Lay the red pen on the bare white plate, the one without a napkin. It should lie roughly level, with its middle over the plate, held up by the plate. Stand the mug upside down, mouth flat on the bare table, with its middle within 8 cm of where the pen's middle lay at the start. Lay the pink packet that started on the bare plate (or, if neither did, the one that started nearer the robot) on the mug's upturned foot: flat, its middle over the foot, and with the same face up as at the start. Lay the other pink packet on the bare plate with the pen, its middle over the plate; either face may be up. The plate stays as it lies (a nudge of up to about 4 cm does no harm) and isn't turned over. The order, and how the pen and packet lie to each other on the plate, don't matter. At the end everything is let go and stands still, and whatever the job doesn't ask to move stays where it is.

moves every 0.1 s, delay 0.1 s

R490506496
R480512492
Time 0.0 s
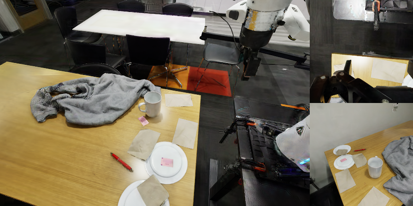C547 R577579358521597514481518404088e671481308

R463522485499502501495
R450530478498504501495
R435538472497506502489
R426542470496508502493
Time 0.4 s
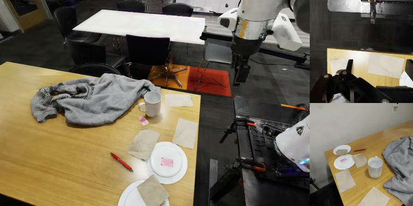C547 R569585355518597514480517404082e664479311

R420546469496509502486
R417548468496510501492
R416549468496511501485
R415550467496512502492
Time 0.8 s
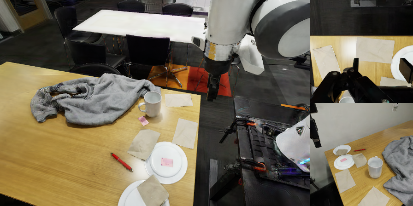C547 R548597347515598510473514405066e642476317

R415550467496512503484
R415550467497512503491
R415550467497512503491
R415550467497512503500
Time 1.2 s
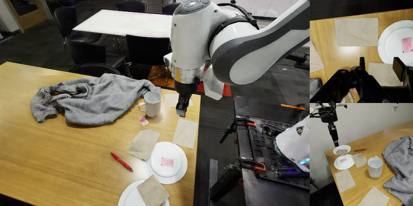C547 R526610338512599507464511407049e617479322

R415550468497512504500
R415551468498512504500
R415551469498511504500
R415551469499511504500
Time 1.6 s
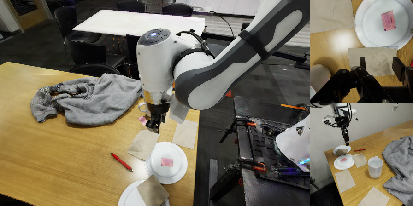C547 R503624329508600503454506411048e596490325

R415552470499510504500
R415553472500510504500
R423553477500509503500
R431554481501508503500
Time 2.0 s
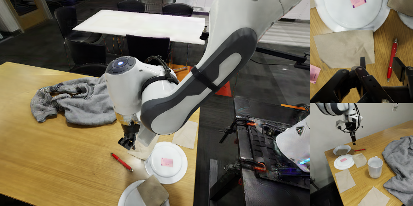C547 R481637320503600500447502415048e578506324

R450550489501506502500
R465545495501505501500
R479535500501503501500
R486526503502503501500
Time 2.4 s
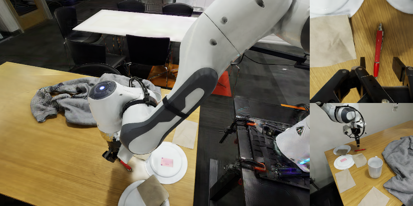C547 R469651315501600499443500418048e568521322

R490519503
R493515503
R494510502
R495506502
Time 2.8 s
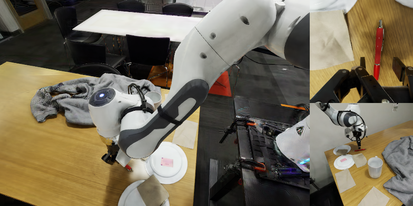C547 R467656315501600499442499419048e566526322

R495504502
R496503502
R497503502
R497503502
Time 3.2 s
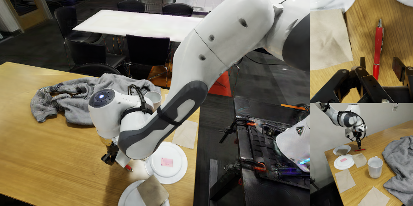C547 R466657315500600499442499419048e565527322

R497503502
R498503501
R499502501
hold
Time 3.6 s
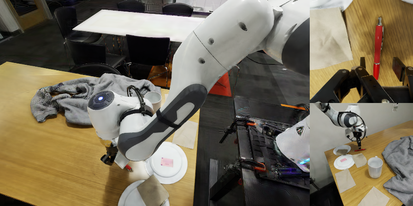C547 R466658316500600500441500419048e565528321

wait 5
R501502500
R500505499
R500506499
R499509498
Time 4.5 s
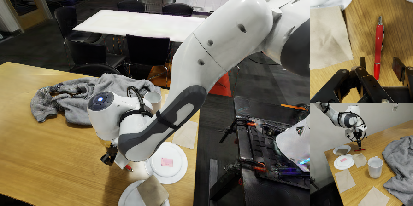C547 R466658316500600501441501419048e565529321

R498510497
R497509497
R496509497
R496510497
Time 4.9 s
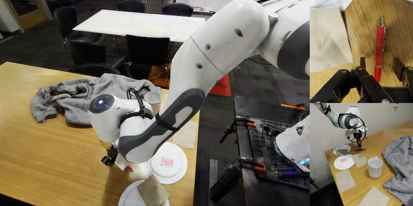C547 R466661316501600501441501419048e564530321

R496509497
R496509497
R496509498
R497509498
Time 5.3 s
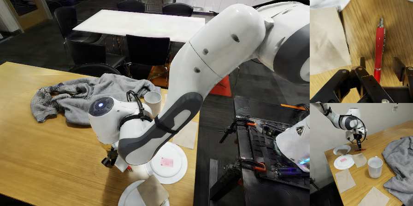C547 R466663315501600501441501419048e564532321

R497509499
R497509499
R497509499
R497509499
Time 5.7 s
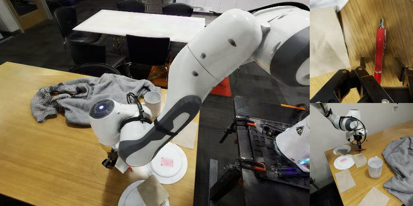C547 R466665315501600501441501419048e563534321

R497509499
R497509499
R497509499
R497510499
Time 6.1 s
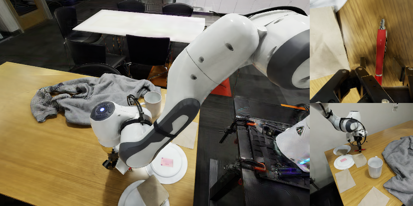C547 R466667315501600501441501419048e563536321

R500500500
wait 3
R501499500
R501497500
R502498500500500499460
R503498500500500499460
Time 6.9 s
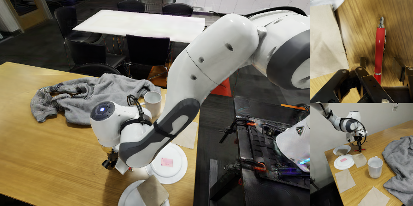C547 R465667315500600501441501419046e563536321

R503498500500500499460
R503499500500500499465
R504499501500500499476
R504500501500500498485
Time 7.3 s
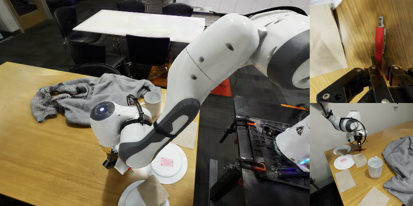C547 R465667315500600501441500419013e563536321

R504499501500500498490
R504499501500500498490
R504499501500500498490
R504499501
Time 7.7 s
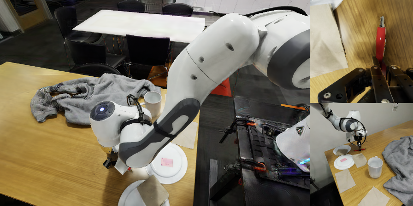C547 R465667315500600501441501419011e563535321

R503500500
R503500500
R502500500
hold
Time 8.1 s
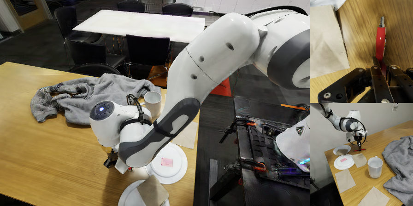C547 R465667315501600501441501419011e563535321

hold
hold
hold
R502487499
R503473500499499501490
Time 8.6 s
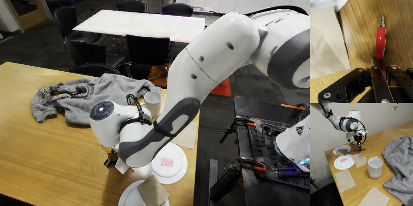C547 R466667315502600501441502419011e563535321

R511463502499489501490
R520456504499480501490
R531459506499471501490
R539465507499465501490
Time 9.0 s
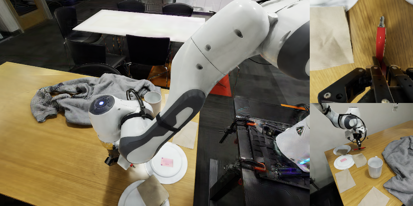C547 R468660316502600502449502414011e565529321

R543473507498462501490
R543480506498461502490
R541484506497460503490
R539485505497460504490
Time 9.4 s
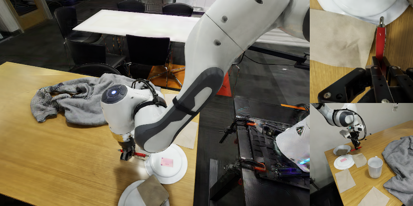C547 R480654319505600502482503402011e571517326

R537485504497460505490
R536484504497460505490
R536485504497460505490
R536485504497460505490
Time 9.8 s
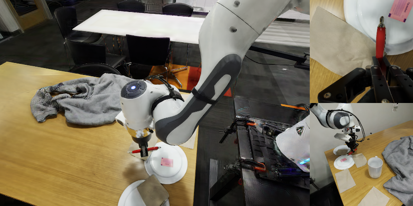C547 R492653322505600502520501402011e576510331

R535491504497461505490
R534496504497463505490
R524505502497468505490
R515512499497473506490
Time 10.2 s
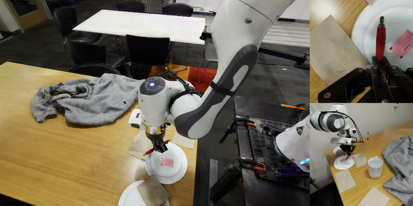C547 R505653325506600502554498416011e581505336

R503514496497482506490
R494516493497489506490
R488515493498493506490
R485513494498495506490
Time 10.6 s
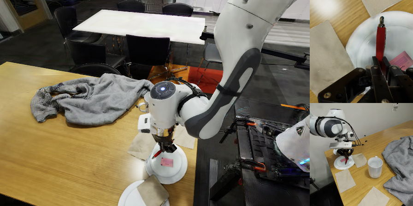C547 R511658325506600502566497425011e581505338

R484511496498496506490
R482510496498497506490
R481509496499497506490
R480509496499497506490
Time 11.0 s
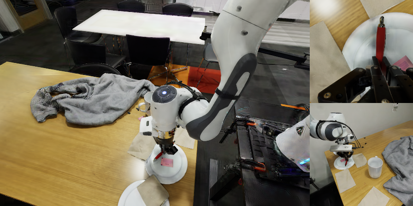C547 R512662325506600501567497426011e580507339

R480506495499497506490
R480504495499497506490
R480501495499498506490
R480500495499498506490
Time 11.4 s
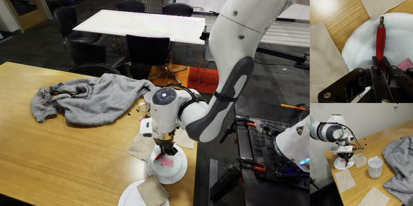C547 R512664325506600501568497426011e579509339

R481500495499498506490
R481500495499498506490
R484500496499498505490
R490501497499499503490
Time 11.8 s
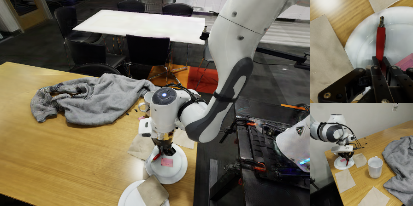C547 R509663325502600500568499427011e578509338

R495501499
hold
hold
hold
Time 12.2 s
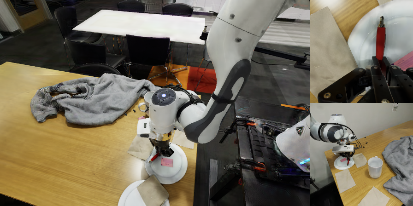C547 R507664324500600500569500427011e577510338

hold
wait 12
R501499500500500500516
R501498500500500500516
R501498500500500500516
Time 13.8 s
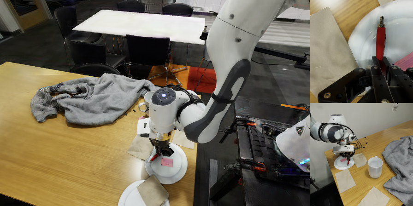C547 R507664324500600500569500428015e577510338

R501498500500500500507
R500484501
R499469502
R492451514503502497512
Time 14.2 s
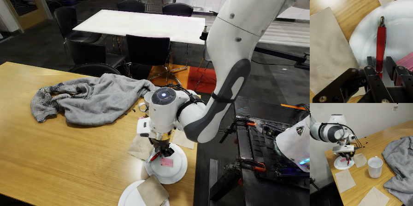C547 R506663325499600500569500428027e578509339

R488438525505504494512
R478436543507507490526
R468439554508509489516
R460447561508510488525
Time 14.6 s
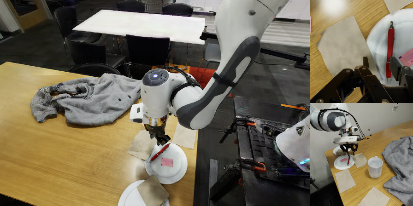C547 R502647334504600506566502425044e584503339

R455456563507511487516
R453463564506511486507
R449468564506511486500
R450482559504510487500
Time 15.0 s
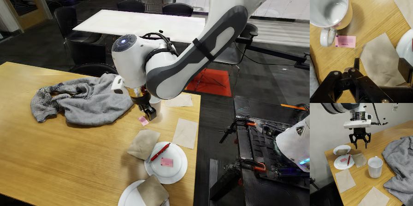C547 R491629355516598515559503419064e583504340

R452495554504509488500
R464517534502507491500
R475534519501505493500
R485539505500503495500
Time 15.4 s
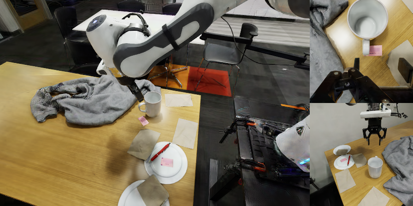C547 R482623373526595518552502415064e575515343

R492535499500502496500
R495526497500501497500
R496518498
R496511498
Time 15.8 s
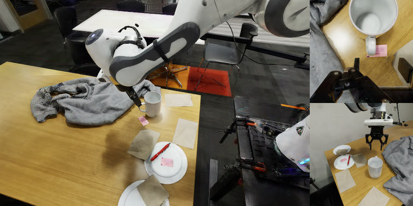C547 R480632374528594517551500414064e571524343

R496508498
R496507498
R496507498
R496507498
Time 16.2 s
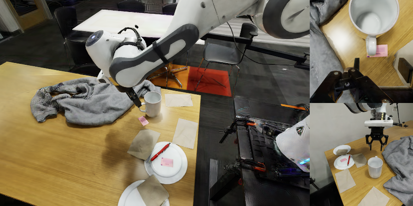C547 R480633374528594517551500414064e571525343

R497506497
R498505497
R499502498
hold
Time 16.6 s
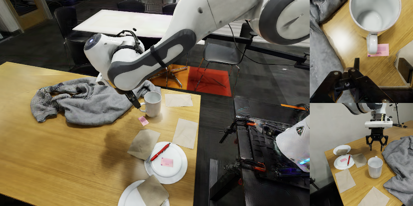C547 R479635373529594518551500414064e569527342

hold
R501498501
hold
hold
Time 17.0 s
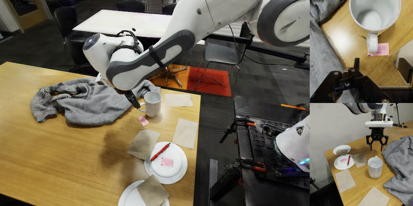C547 R479635374530594517551500414064e569528342

R502500499
R502500499
R502500499
R502500499
R502500499
R502500499
R502500499
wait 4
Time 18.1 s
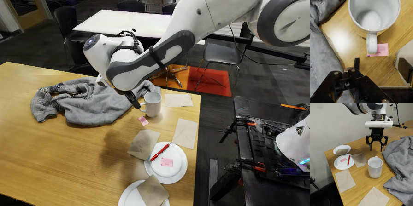C547 R479635373530594517551500414064e569528342

hold
R503507504
R505515507
R507523510
R506529511
R504532511
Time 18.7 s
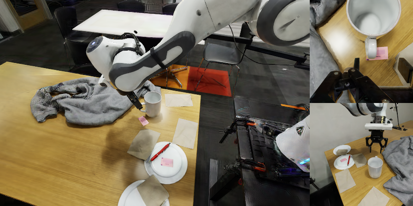C547 R482638374531594516550498413064e569528343

R503535511
R502533510
R501531509
R499526508
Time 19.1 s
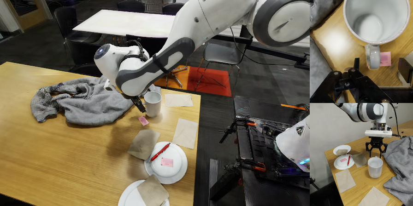C547 R485646376531594515550497413064e569529345

R498522508502499502500
R496516508503499502500
R494512508503499502500
R493509507503499502460
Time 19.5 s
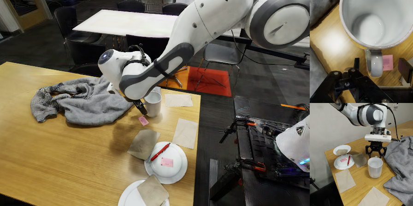C547 R486651376531594515549497413064e569531346

R493507507503499502460
R493507506503499502460
R493507506503499502460
R494507506503499501460
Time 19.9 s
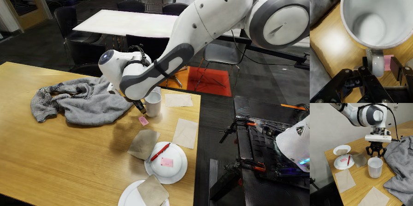C547 R486651377531594515550498413036e569531346

R496505504502500501469
R496503502502500500479
R497501501501501500486
R497501500501500500486
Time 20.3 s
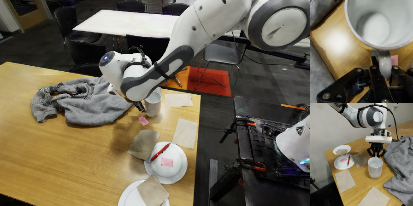C547 R485652378530594517550499414014e569532346

R498501500500500500486
hold
hold
hold
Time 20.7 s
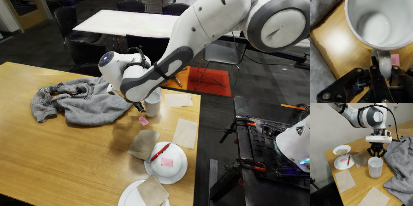C547 R485652378529594517550500414014e568532346

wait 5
R500488495
R498476490
R496457480496496505490
R494438471493493510490
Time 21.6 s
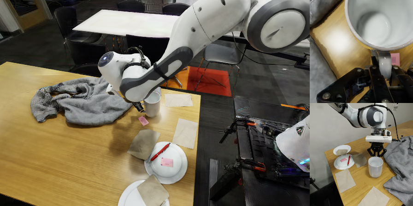C547 R484652378529594517551500414014e569531345

R492426457488488516490
R496420447483484520490
R501431439480482522490
R505445435479481522490
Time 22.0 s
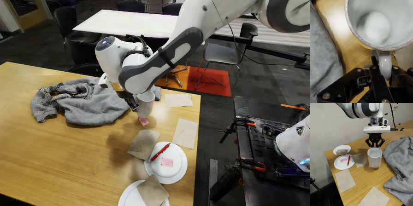C547 R475638367512599510559501419014e574521345

R507463432479481521490
R506476431478480521490
R504483431477480521490
R501484433477480521490
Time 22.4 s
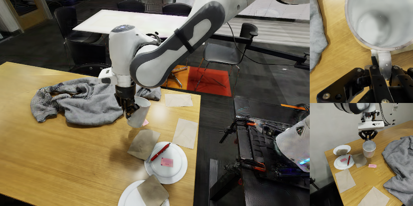C547 R472630347491599488573498432014e582510349

R497484435476481520490
R493484436476481519490
R488484435474482519490
R485484434473482518490
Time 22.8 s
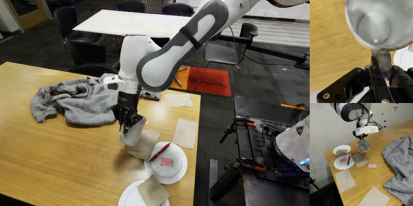C547 R470629328480590462585496447014e585513358

R482484431471483518490
R478482430470483517490
R475481428469483515490
R474479427469483514490
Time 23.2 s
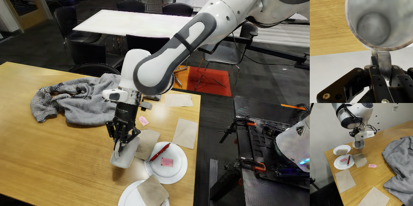C547 R468631309478574437593496464014e583527367

R474479432471485512490
R474480437473487510490
R477485449479489508490
R479488460483491507490
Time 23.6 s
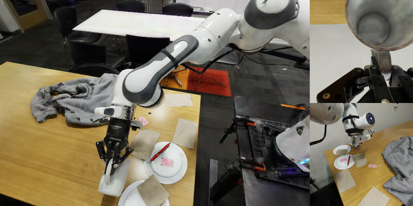C547 R463633290483554417597496478014e578547369

R483489475489494506490
R486487487492497505490
R488483494495498505490
R491480497496498505490
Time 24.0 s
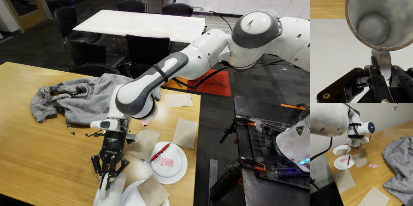C547 R460639282486546412598496482014e574558364

R492475497497498504490
R494473496497497504490e497486496
R494473496498497504490
R495473496498497504490
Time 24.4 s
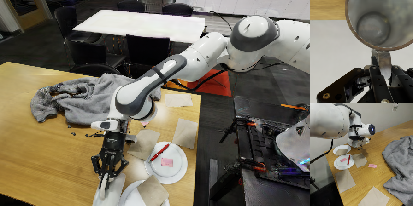C547 R459640282485544411598496482014e574560364

R496474497499497504490
R497474497499497504490
R497476498500498503490
R499480499
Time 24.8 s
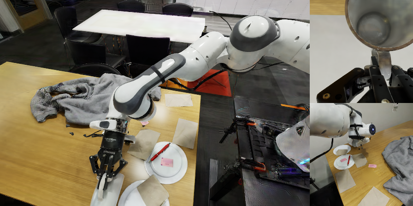C547 R458638282485542410599498483014e573559363

R500487499
R503495499
R504502499
R505506500
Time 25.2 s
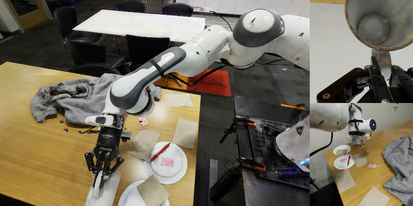C547 R457632281486543411599500484014e573556363

R503506501
R502505502
R500503503
R499501502
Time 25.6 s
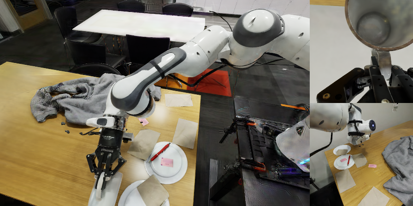C547 R459633281487543411599499485014e573556363

R498500501
R497500500
R497500498
R497500498
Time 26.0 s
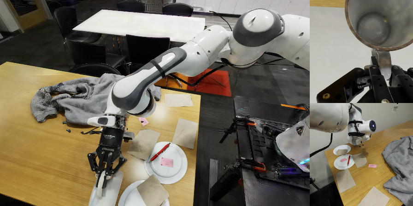C547 R459634282486543411599499484014e573556363

R497500498
R497499498
R498499498
R498498498
R498499498
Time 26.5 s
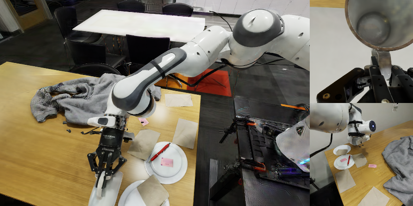C547 R459634282486543411599499484014e573556363

hold
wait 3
R499505501499499501490
R500510502497499501490
R499514502497500501490
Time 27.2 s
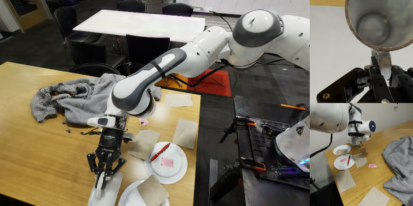C547 R458634281485542410599500484014e573557363

R500516502497500500490
R500514502
R499512502e495504492
R499509502e494500491
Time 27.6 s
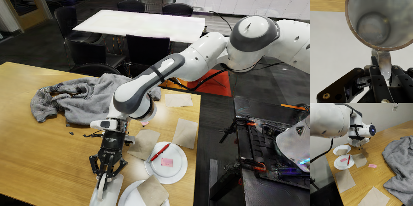C547 R459638282484540409599500483014e573560363

R499509502
R500507502
R501504502
R502503502501497499517
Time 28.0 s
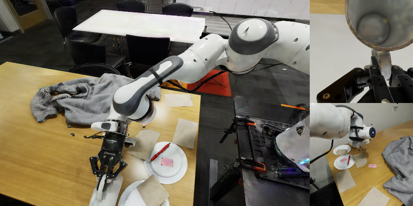C547 R458640281483539409598500482014e573561362

R503502503500497499517
R503502503500497499517
R504504504501497499508e496491494
R504505504e496491493
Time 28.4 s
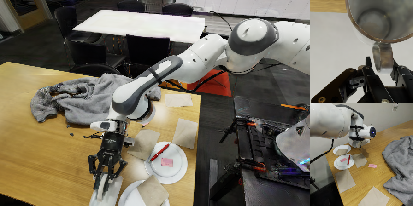C547 R457639281484537409598500482031e572561361

R505506503502498499500
R504504503506498499500
R503502502510499499500
R503501503515500498500
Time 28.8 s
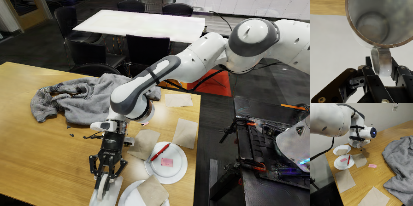C547 R458641282485539409599500484031e571559360

R503502503519500496500
R504504503524501495500
R505506504527502495500
R506507505529502495500
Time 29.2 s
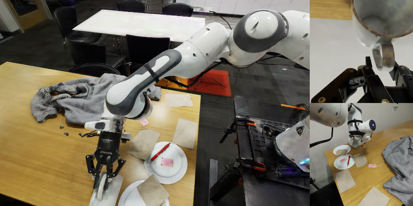C547 R457639282488552416599501486031e569551356

R508508506530502495500
R509509508530503495500
R510510509530503495500
R510511509529503495500
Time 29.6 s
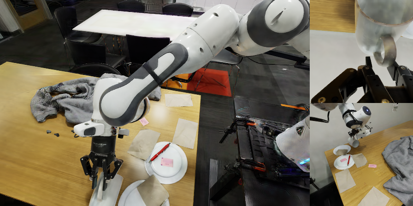C547 R456639283491573432599501487031e567539347

R510511509529503495500
R510512509529503496500
R511513508528503496500
R511514508528503495500
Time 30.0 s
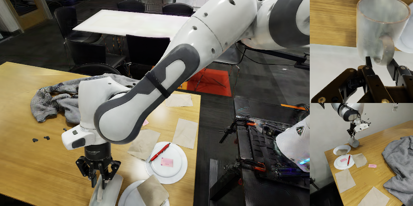C547 R456638284493589455599501487031e566530335

R512516508527503494500
R512516509527502494500
R511517509527502494500
R510519509527502494500
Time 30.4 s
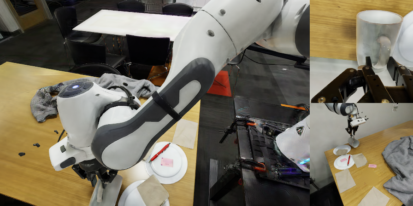C547 R457637285496598480599502486031e566526322

R510520509527502494500
R509521509526502495500
R508523509526503495500
R506527509523503495500
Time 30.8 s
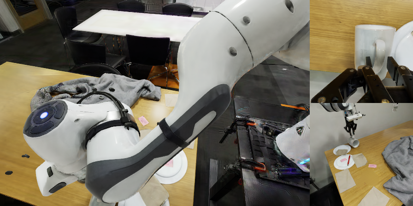C547 R458634286500600506599501487031e566526311

R505531509520502496500
R503533509515502497500
R503534510512502497500
R503534510508502497500
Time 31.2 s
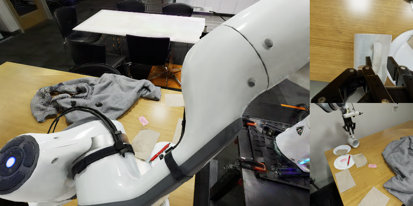C547 R458633285502597524599501487031e566530303

R504533510506502497500
R505532509505502498500
R506532509504502498500
R506532508503502498500
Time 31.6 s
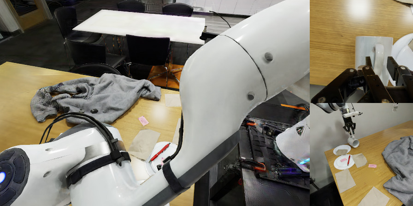C547 R458634286503596528599501486031e565534301

R507532507502502498500
R506529506502502498500
R504521503
R501510500
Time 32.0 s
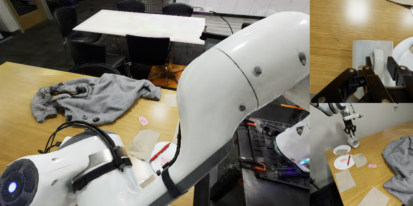C547 R459640288505595532599500485031e564537301

R499501498
R499496498
R500495499
R501497500
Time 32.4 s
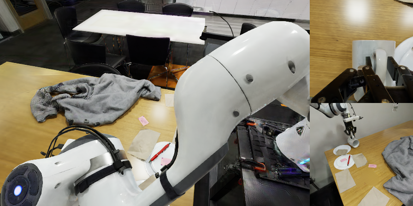C547 R459642288505595531599500484031e564539301

R503498500
R503499500
R503499500
R503499501
R503499501
R503499501
R503499501
R503499501
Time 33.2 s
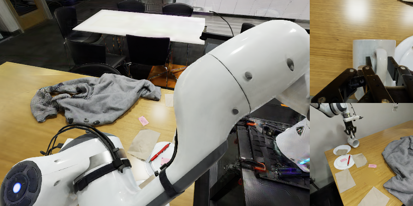C547 R459642288505595531599500484031e564539301

R502499501
hold
hold
hold
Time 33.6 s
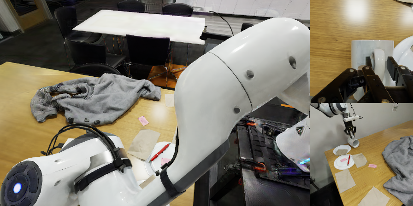C547 R459642288505595531599500484031e564538301

hold
hold
R499500501500500500469
R499500501500500500469
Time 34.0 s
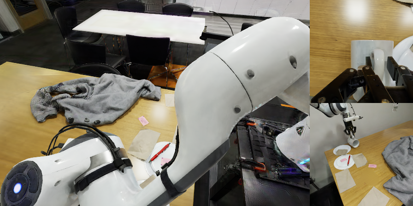C547 R460642288505595531599499484030e564538301

R499500501500500500472
R499500501500500500483
R499500501500500500486
R499500500500500500486
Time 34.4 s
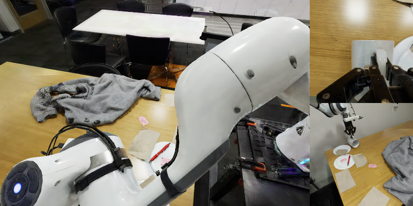C547 R460642288505595531599499484015e564538302

R499500500500500500486
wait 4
R499495503497500501490
R500491506494500501490
R501488510488499502490
R502486511483499503490
R505485514476500503490
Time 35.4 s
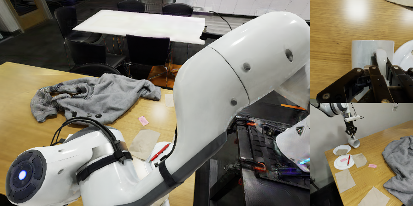C547 R459641291505596528599500484015e564536305

R508483516471500504490
R511485519467500505490
R512487521466500506490
R513491521465500506490
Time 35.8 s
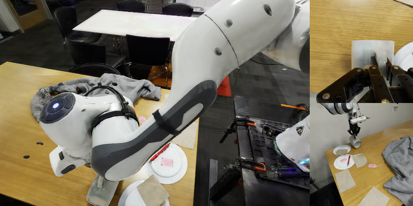C547 R459640299502600502599499484015e566527319

R512495519465500507490
R510499516467500507490
R506502515470500507490
R502506512474501507490
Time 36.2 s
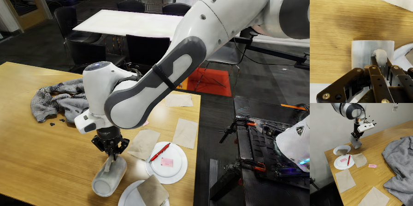C547 R463641310499596470599497485015e569524338

R498510510477501507490
R496516511480502506490
R496522513482502505490
R496527514484502505490
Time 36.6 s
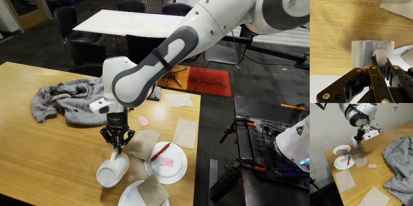C547 R465643317495587451599498486015e572528351

R496532514484502504490
R495533511485501503490
R495532507486501502490
R493527501488501502490
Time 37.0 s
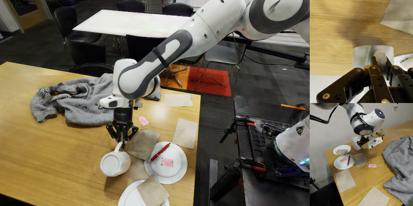C547 R467650324492581442599499485015e574536359

R492522497489501502490
R492517496490501502490
R491513496491501502490
R492512498492501502490
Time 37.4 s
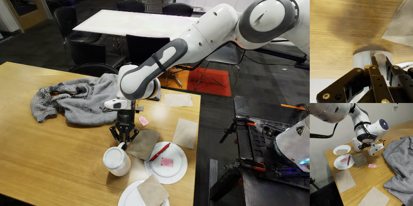C547 R467657326491576436599499485015e574544362

R492511499492501502490
R492507498493501502490
R492504497494501502490
R492501496495501502490
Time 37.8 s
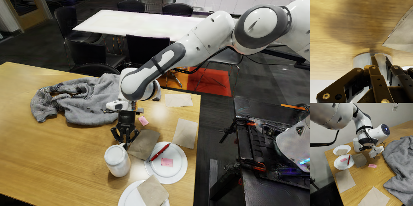C547 R467660326491573433599499486015e574548363

R492498496496502501490
R492497496496502501490
R492497496496502501490
R493497496496501501490
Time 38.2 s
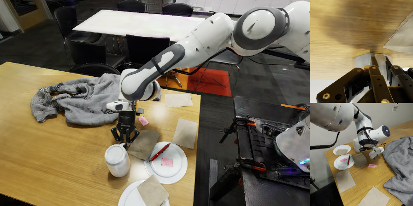C547 R467661326491573432599499485015e574550363

R494497497497501501490
R496496498
R498496499
R499496500
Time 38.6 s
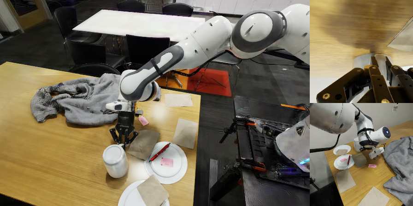C547 R465661326489571430599500484015e574552363

R500496500
R501497500
R502499500
R502499500
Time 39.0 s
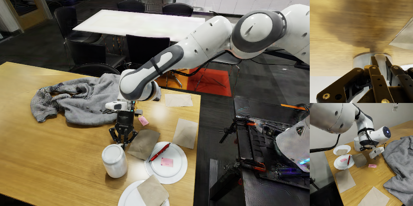C547 R465661325489570430599500484015e574552363

R502499501
R502499501501500500540
R502499501501500500540
R502499501501500500540
R504502502501499499539
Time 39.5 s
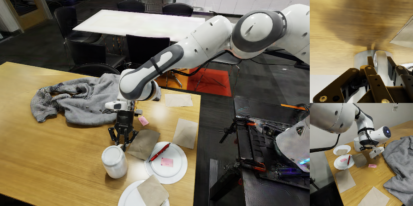C547 R464660325488570429599500484030e574552363

R505503502501499499529
R505504502501500499520
R504504502502500499511
R503504502
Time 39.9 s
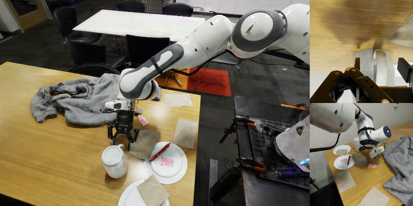C547 R465659325489570429599500484064e574551364

R503493511
R503482520
R507463528504505500500
R512447532506509499500
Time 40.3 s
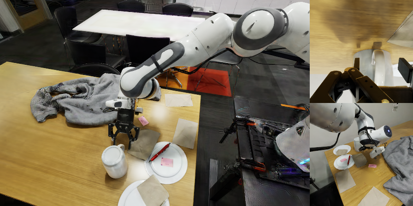C547 R465658328488570430599500484064e575548365

R518435523509519497500
R522427512512527495500
R527428498515531493500
R532431490517533491500
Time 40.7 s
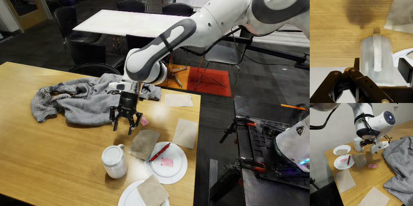C547 R467640336478575438594501467064e582530367

R537437486517534489500
R539441485517535489500
R545461483516536488500
R550479482516536488500
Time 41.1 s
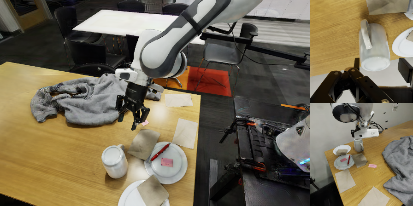C547 R475623332470585457579497439064e591505355

R549502481514536488500
R546517480513536488500
R541527479511535488500
R537532478510534488500
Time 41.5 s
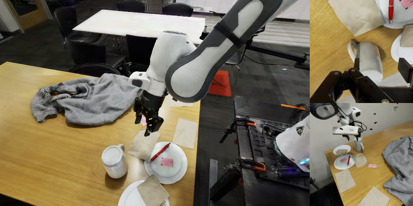C547 R491625327473594479553497415064e596492337

R534535476508534488500
R533536474507533488500
R533539473505533488500
R533543472504532488500
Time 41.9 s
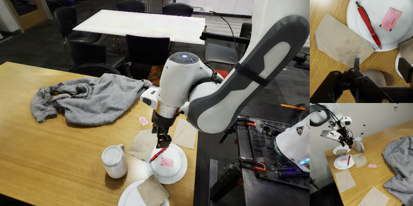C547 R504635322484599495520498402064e594491323

R529548474503528488500
R524551477502525488500
R513548483501519491500
R504544487501514493500
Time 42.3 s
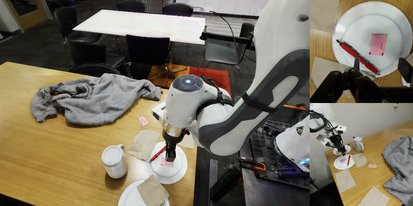C547 R516647316496600499491499400064e590494316

R495535489500508496500
R489529490500505498500
R487524488
R486521488
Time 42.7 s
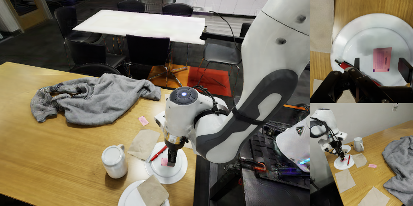C547 R519656316501600500482500402064e585498314

R486516488
R487513488
R487510487
R487509487
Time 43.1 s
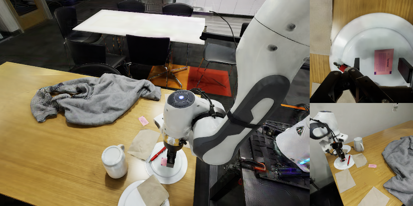C547 R519658317502600500481500402064e583500314

R487509487
R488509487
R490509488
R493507490
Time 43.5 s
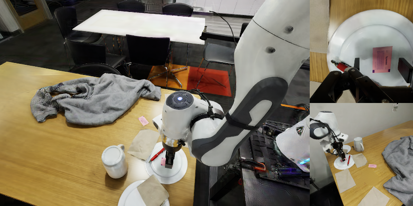C547 R517659316501600500481500402064e582501313

R496505494
R498501498
hold
R501497501
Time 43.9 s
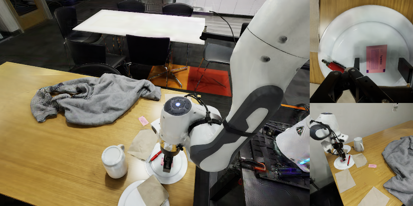C547 R515661313501600500481500402064e580503312

R501497501
R502497501
R502497501
R502497501
R502497501
R502497501
R502497501
R502498501
R503499500
R503499500
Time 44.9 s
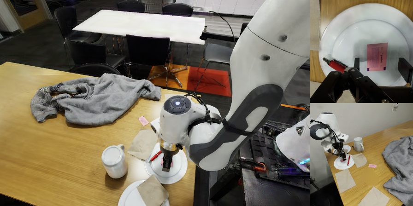C547 R515660314500600500480500402064e580503313

R503500499
hold
hold
hold
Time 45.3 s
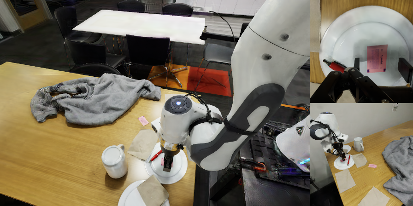C547 R516660313500600500480500402064e580503313

hold
hold
R499503501500498500484
R500507500500497500484
R499506500500497500487
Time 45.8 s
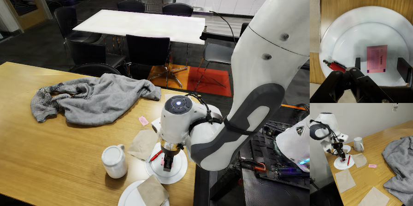C547 R516660313501600500481500402056e580503313

R499509501501497500500
R499512502501496500500
R499513502501496500500
R498514502501497500500
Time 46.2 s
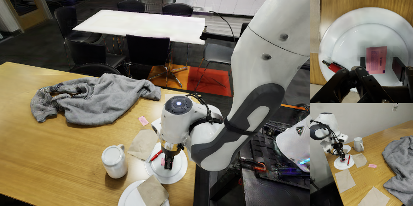C547 R516661313501600500482500402048e580503313

R497514501
R496514501
R495514501
R494512501
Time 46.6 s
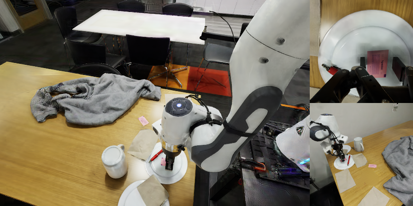C547 R517662313502600500482500402048e580504313

R493511501
R493509501
R493509501
R493509501
R493509501
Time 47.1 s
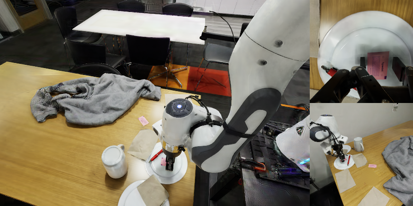C547 R517663313502600500483500402048e579504313

R493508501
R495506501
R496504501
R498502501
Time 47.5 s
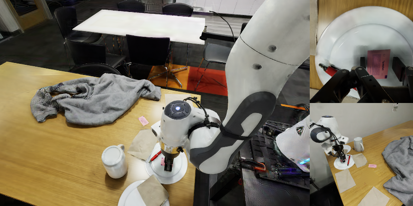C547 R516665313501600500484500401048e578506313

R500502501
R501502501
R502502501
R502502501
R502500501500500500460
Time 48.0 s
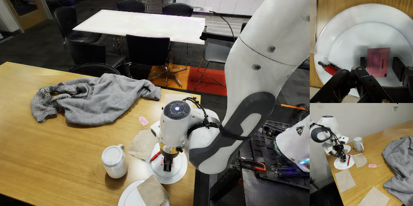C547 R515665313501600500484500401048e578506313

R502499501500500500460
R502499502500500500460
R504500504500500499465
R505500504500500499467
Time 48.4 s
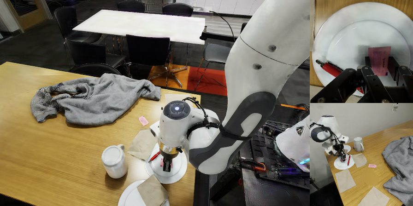C547 R514664313500600500485500401033e578506313

R505500504500500499467
R505500503500500499467
R505500503
R505501503
R505500503
R505500503
R505500502
R505500502
R505500502
R505486502
R505472502
R503448502
R503425501
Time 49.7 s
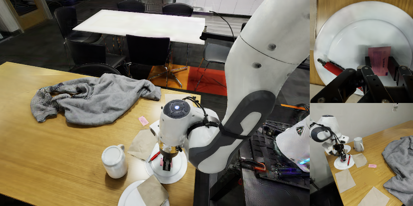C547 R514663313500600500485500401033e579505313

R490409498
R478401495
R458414491
R440430489
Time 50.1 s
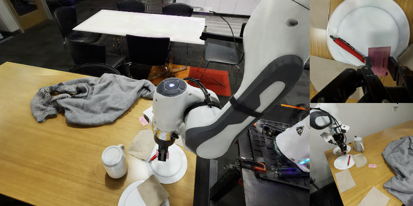C547 R508643315499600500486500401033e587496314

R427449488
R418462488501502498490
R414473488502502497490
R411479489502503497490
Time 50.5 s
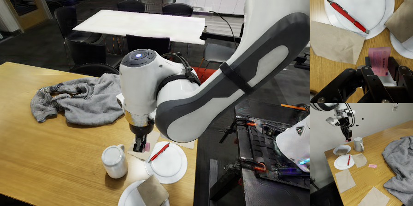C547 R488626313499600499487499401033e587496314

R423497490502503497490
R436512491501503498490
R459523493501502498490
R476526494501502498490
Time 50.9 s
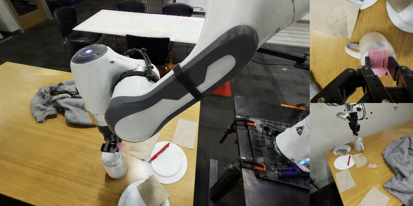C547 R467625312499600500487500401033e576508313

R487519493
R493509492
R494501492
R496498492
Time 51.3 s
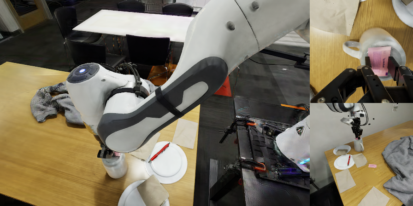C547 R464635312501600501487501401033e571517313

R496498492
R497499492
R496497492
R497496492
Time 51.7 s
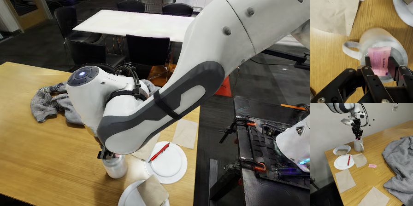C547 R463636312501600501487501401033e570518313

R497496492
R497496492
R497496492
R497496492
R498496492
R499497493
R500497495
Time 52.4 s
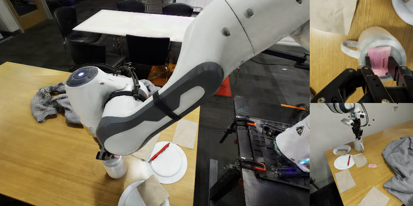C547 R463636311501600500485501401033e570518312

R501497497
R501497499
R502498500
R502498501
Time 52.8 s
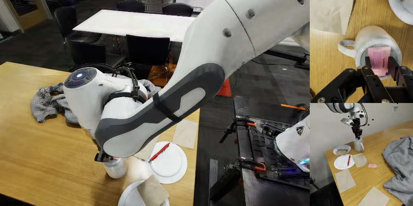C547 R462636310500600500485500401033e570518312

R502498501
R502498501
R501499501
R501499501
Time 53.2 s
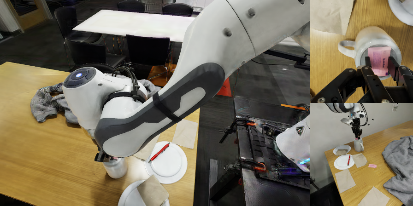C547 R462636310501600500485500401033e570518312

R501499501
R501499501
R501499501
R501499501
R501499501
R501499501
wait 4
R501499500500500500516
R501499500500500500516
R501500500500500500516
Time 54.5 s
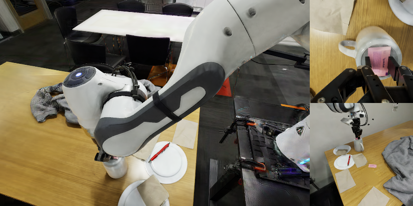C547 R462635310501600501485501401036e570518312

R501500500500500500509
R502487502
R503473504
R510463522500506500500
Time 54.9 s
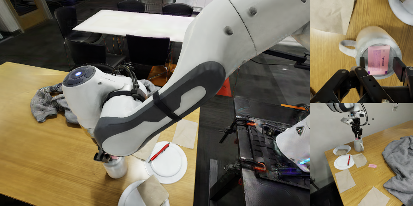C547 R462634310501600501485501401049e570517312

R517459539500511500500
R527473560499518500507
R534489572498522500507
R539504578497526500509
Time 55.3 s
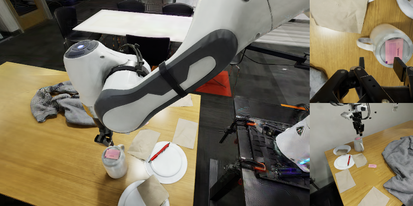C547 R466624323501600503474503403054e574510315

R537511579497528502500
R534514577497529503505
R532513574498530504500
R528521570498530504500
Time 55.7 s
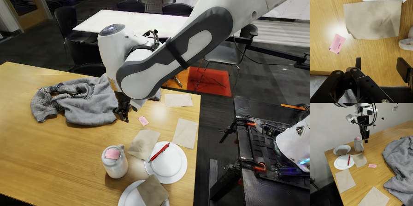C547 R478626349504600502449504414061e578505322

R525530566498530505500
R516550547498528505500
R508568531499527504500
R498576514500523504500
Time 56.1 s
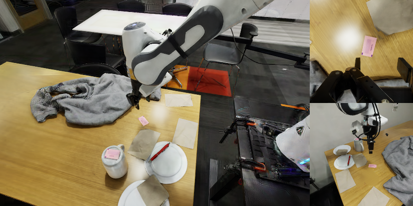C547 R489634369504600500427503432062e579506328

R491577504501519504500
R487564501501514504500
R484551500500510504500
R482535499499506504500
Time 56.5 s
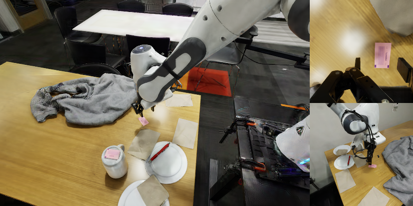C547 R492653371504600501416504446062e573515330

R481526499499504504500
R482521500499503505500
R483519500499503505500
R485516499499503505500
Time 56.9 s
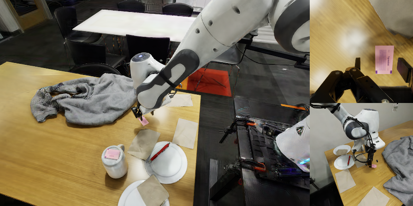C547 R491659371504600501415504448062e570519330

R486513499499502504500
R486511499499502504500
R486510499499502504500
R486509499499502504500
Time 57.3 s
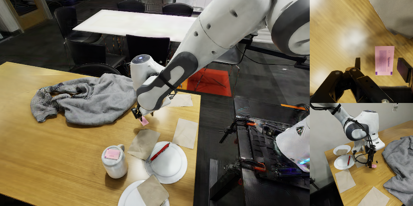C547 R491661371504600501415504448062e569521330

R487509499499502504500
R489509500499502503500
R492507501
R495504502
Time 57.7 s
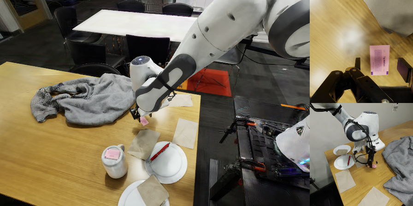C547 R488662370501600501414502449062e568522330

R498501501
hold
R501498499
R501498499
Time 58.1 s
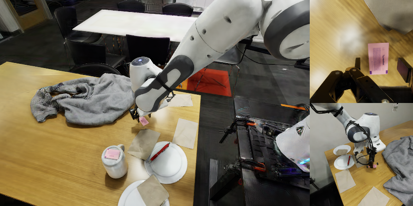C547 R487663371500600500413501450062e568524331

R501498499
R502498499
R502498499
R502498499
R502498499
R502498499
R502498499
R502498499
R502498499
R502498499
R502499499
R503499499
R503500499
R502500499
R500503500500497500486
R499506501500495500486
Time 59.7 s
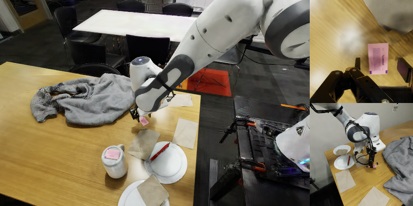C547 R487663371501600500413501450061e568523331

R498506502500495500488
R497508504500495500500
R496511505500494500500
R496511505500495500500
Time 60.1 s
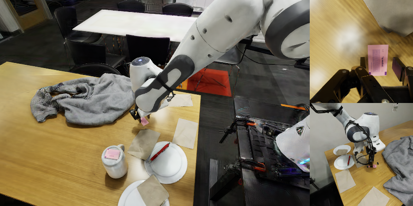C547 R488663370501600500415501448048e568523331

R496512506500495500500
R495513506500496501500
R495513507500497501500
R494514507
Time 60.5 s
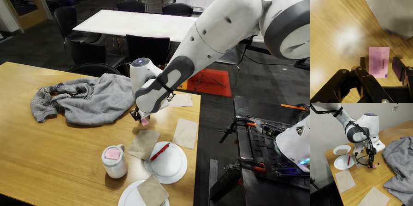C547 R488664370501600500416501445048e568524331

R493513507
R492511507
R491510507
R491509507
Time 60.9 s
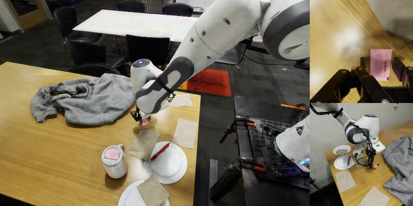C547 R489665370502600499416501445048e568524331

R491509508
R491509508
R492508507
R494507505
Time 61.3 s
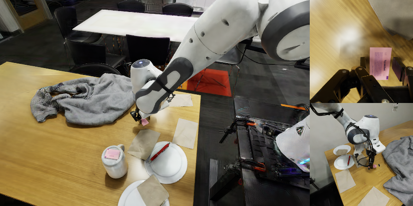C547 R488666371501600499417500445048e567525332

R496504503
R498501501
hold
hold
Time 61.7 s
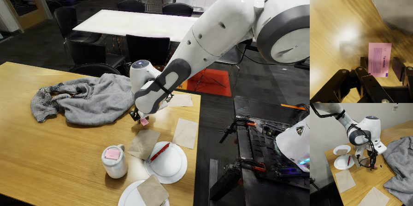C547 R486668372500600500417500444048e567527333

R502501499
R502500499500500499460
R502499499500500499460
R502499499500501499460
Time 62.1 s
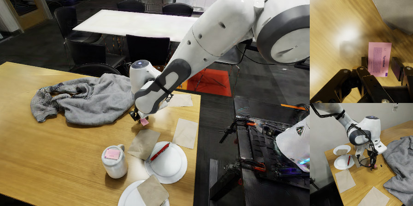C547 R486667372500600500418500443040e567527333

R503500498500501499466
R503500498500501499468
R503500498500501499468
R503500498500501499468
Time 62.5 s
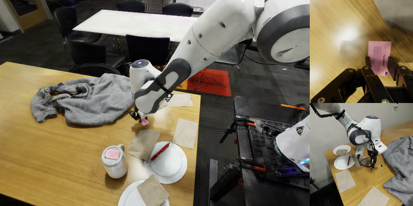C547 R486667372500600500417500443033e567526333

R503500498
R503500498
R503500498
R503500498
R503500498
R503500498
R503500498
R504487496
R505473495
R513459480
R522445468
R535447448
R546453434
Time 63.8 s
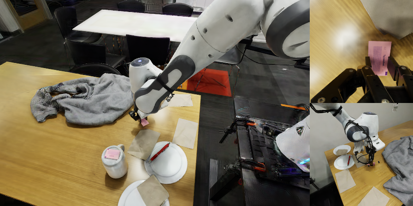C547 R487661367500600500417500444033e569521330

R554464426
R557471425
R557475427
R556476429
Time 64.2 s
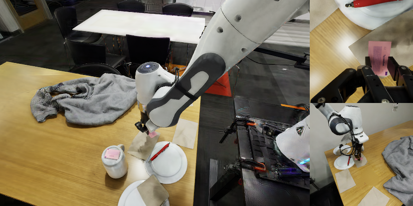C547 R498655344502600499418501443033e576508319

R552480434
R548484438
R537497455501501503490
R526510471500501503490
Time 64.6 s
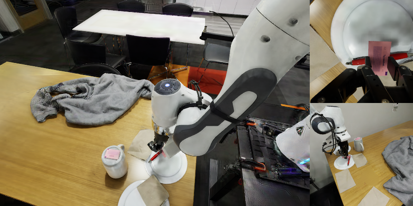C547 R512653321503600500418502443033e583501310

R514515488500501503490
R505517498499502503490
R498514503499502503490
R495511503499502503490
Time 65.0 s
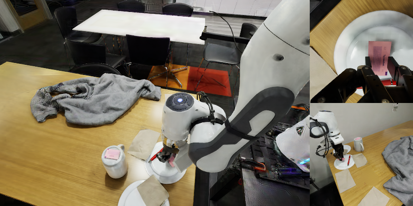C547 R519659315503600501418503443033e583501306

R493508502499501503490
R491506501499501503490
R490505501498501503490
R490505501498501503490e494506508
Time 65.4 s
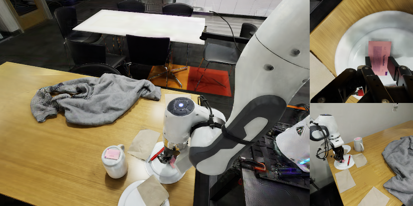C547 R520662316503600502418503443033e581504306

R490503501498501503490
R490500502499500503490
R490498502499500503490
R490497502499500503490
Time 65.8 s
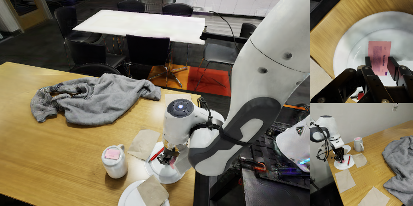C547 R519664315503600501417503444033e579505307

R491498502
R491498502
R492498502
R495498502
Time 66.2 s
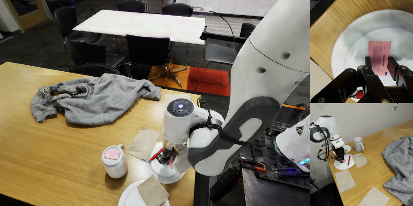C547 R518664316501600501417501444033e579505307

R497498501
hold
hold
R501499498
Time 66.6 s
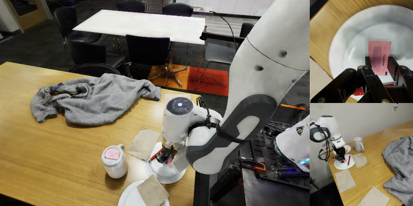C547 R517664316500600500417500444033e579505308

hold
hold
hold
hold
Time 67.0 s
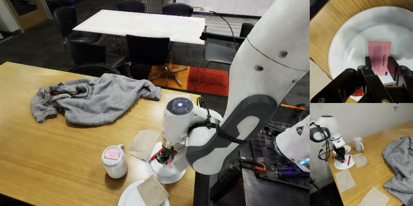C547 R517664316500600500417500444033e579505308

R501499500500500500514
R501499500500500500513
R501499500500500500513
R501499500500500500507
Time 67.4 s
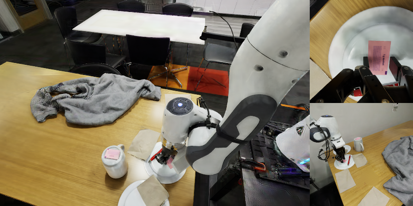C547 R517664316500600500417500444042e579505308

R501486500
R501474500
R503460501500500500512
R508450501501500499512
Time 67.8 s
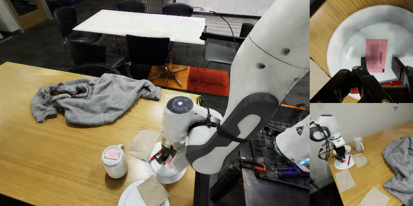C547 R516661316499600500417499444047e580504308

R514450501501500497533
R518453501501500497524
R522455502501500497530
R525456503501501497521
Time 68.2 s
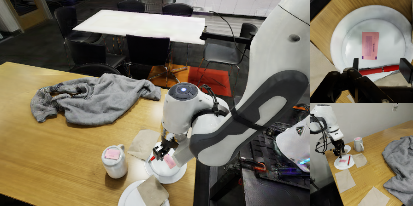C547 R515649316497600499418497443072e588496308

R526458504501501496511
R526460503501502496500
R524466503501502497500
R522472503501502497500
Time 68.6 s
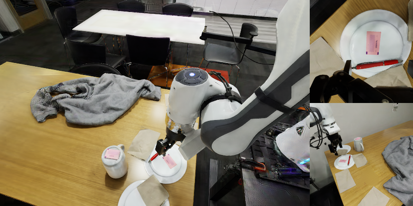C547 R519638316498600499418498442088e597489309

R520478503501502497500
R518482503501502497500
R514487502501502497500
R512491502501502497500
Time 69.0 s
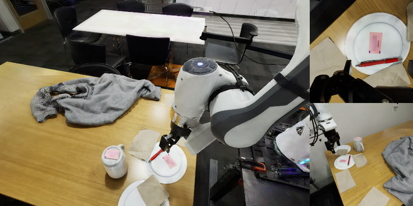C547 R522633316498600499418497443088e603485311

R510493502501502497500
R509495503502502497500
R509496503502502497500
R509496503502502497500
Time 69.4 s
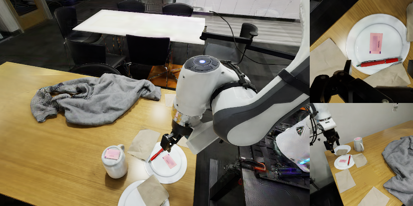C547 R523632316498600499418498443088e604484312

R507496501
R504496501
R502497500
hold
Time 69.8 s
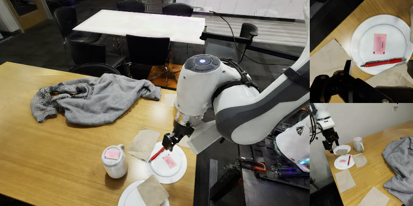C547 R524631317500600500417500444088e606484312

hold
hold
hold
hold
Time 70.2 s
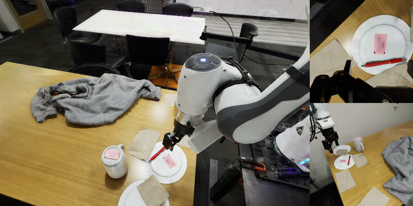C547 R525630317500600500417500444088e606483312

hold
hold
hold
hold
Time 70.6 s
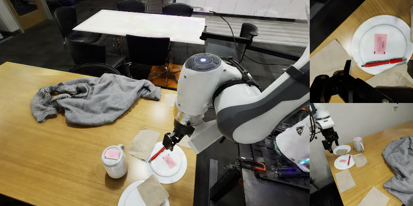C547 R525630317500600500417500444088e606483312

hold
hold
hold
hold
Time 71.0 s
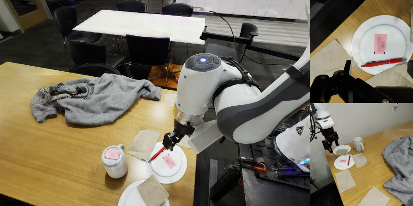C547 R525630317500600500417500444088e606483312

hold
hold
hold
hold
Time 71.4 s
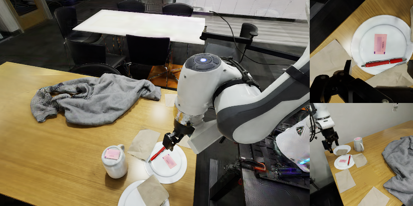C547 R525630317500600500417500444088e606483312

done
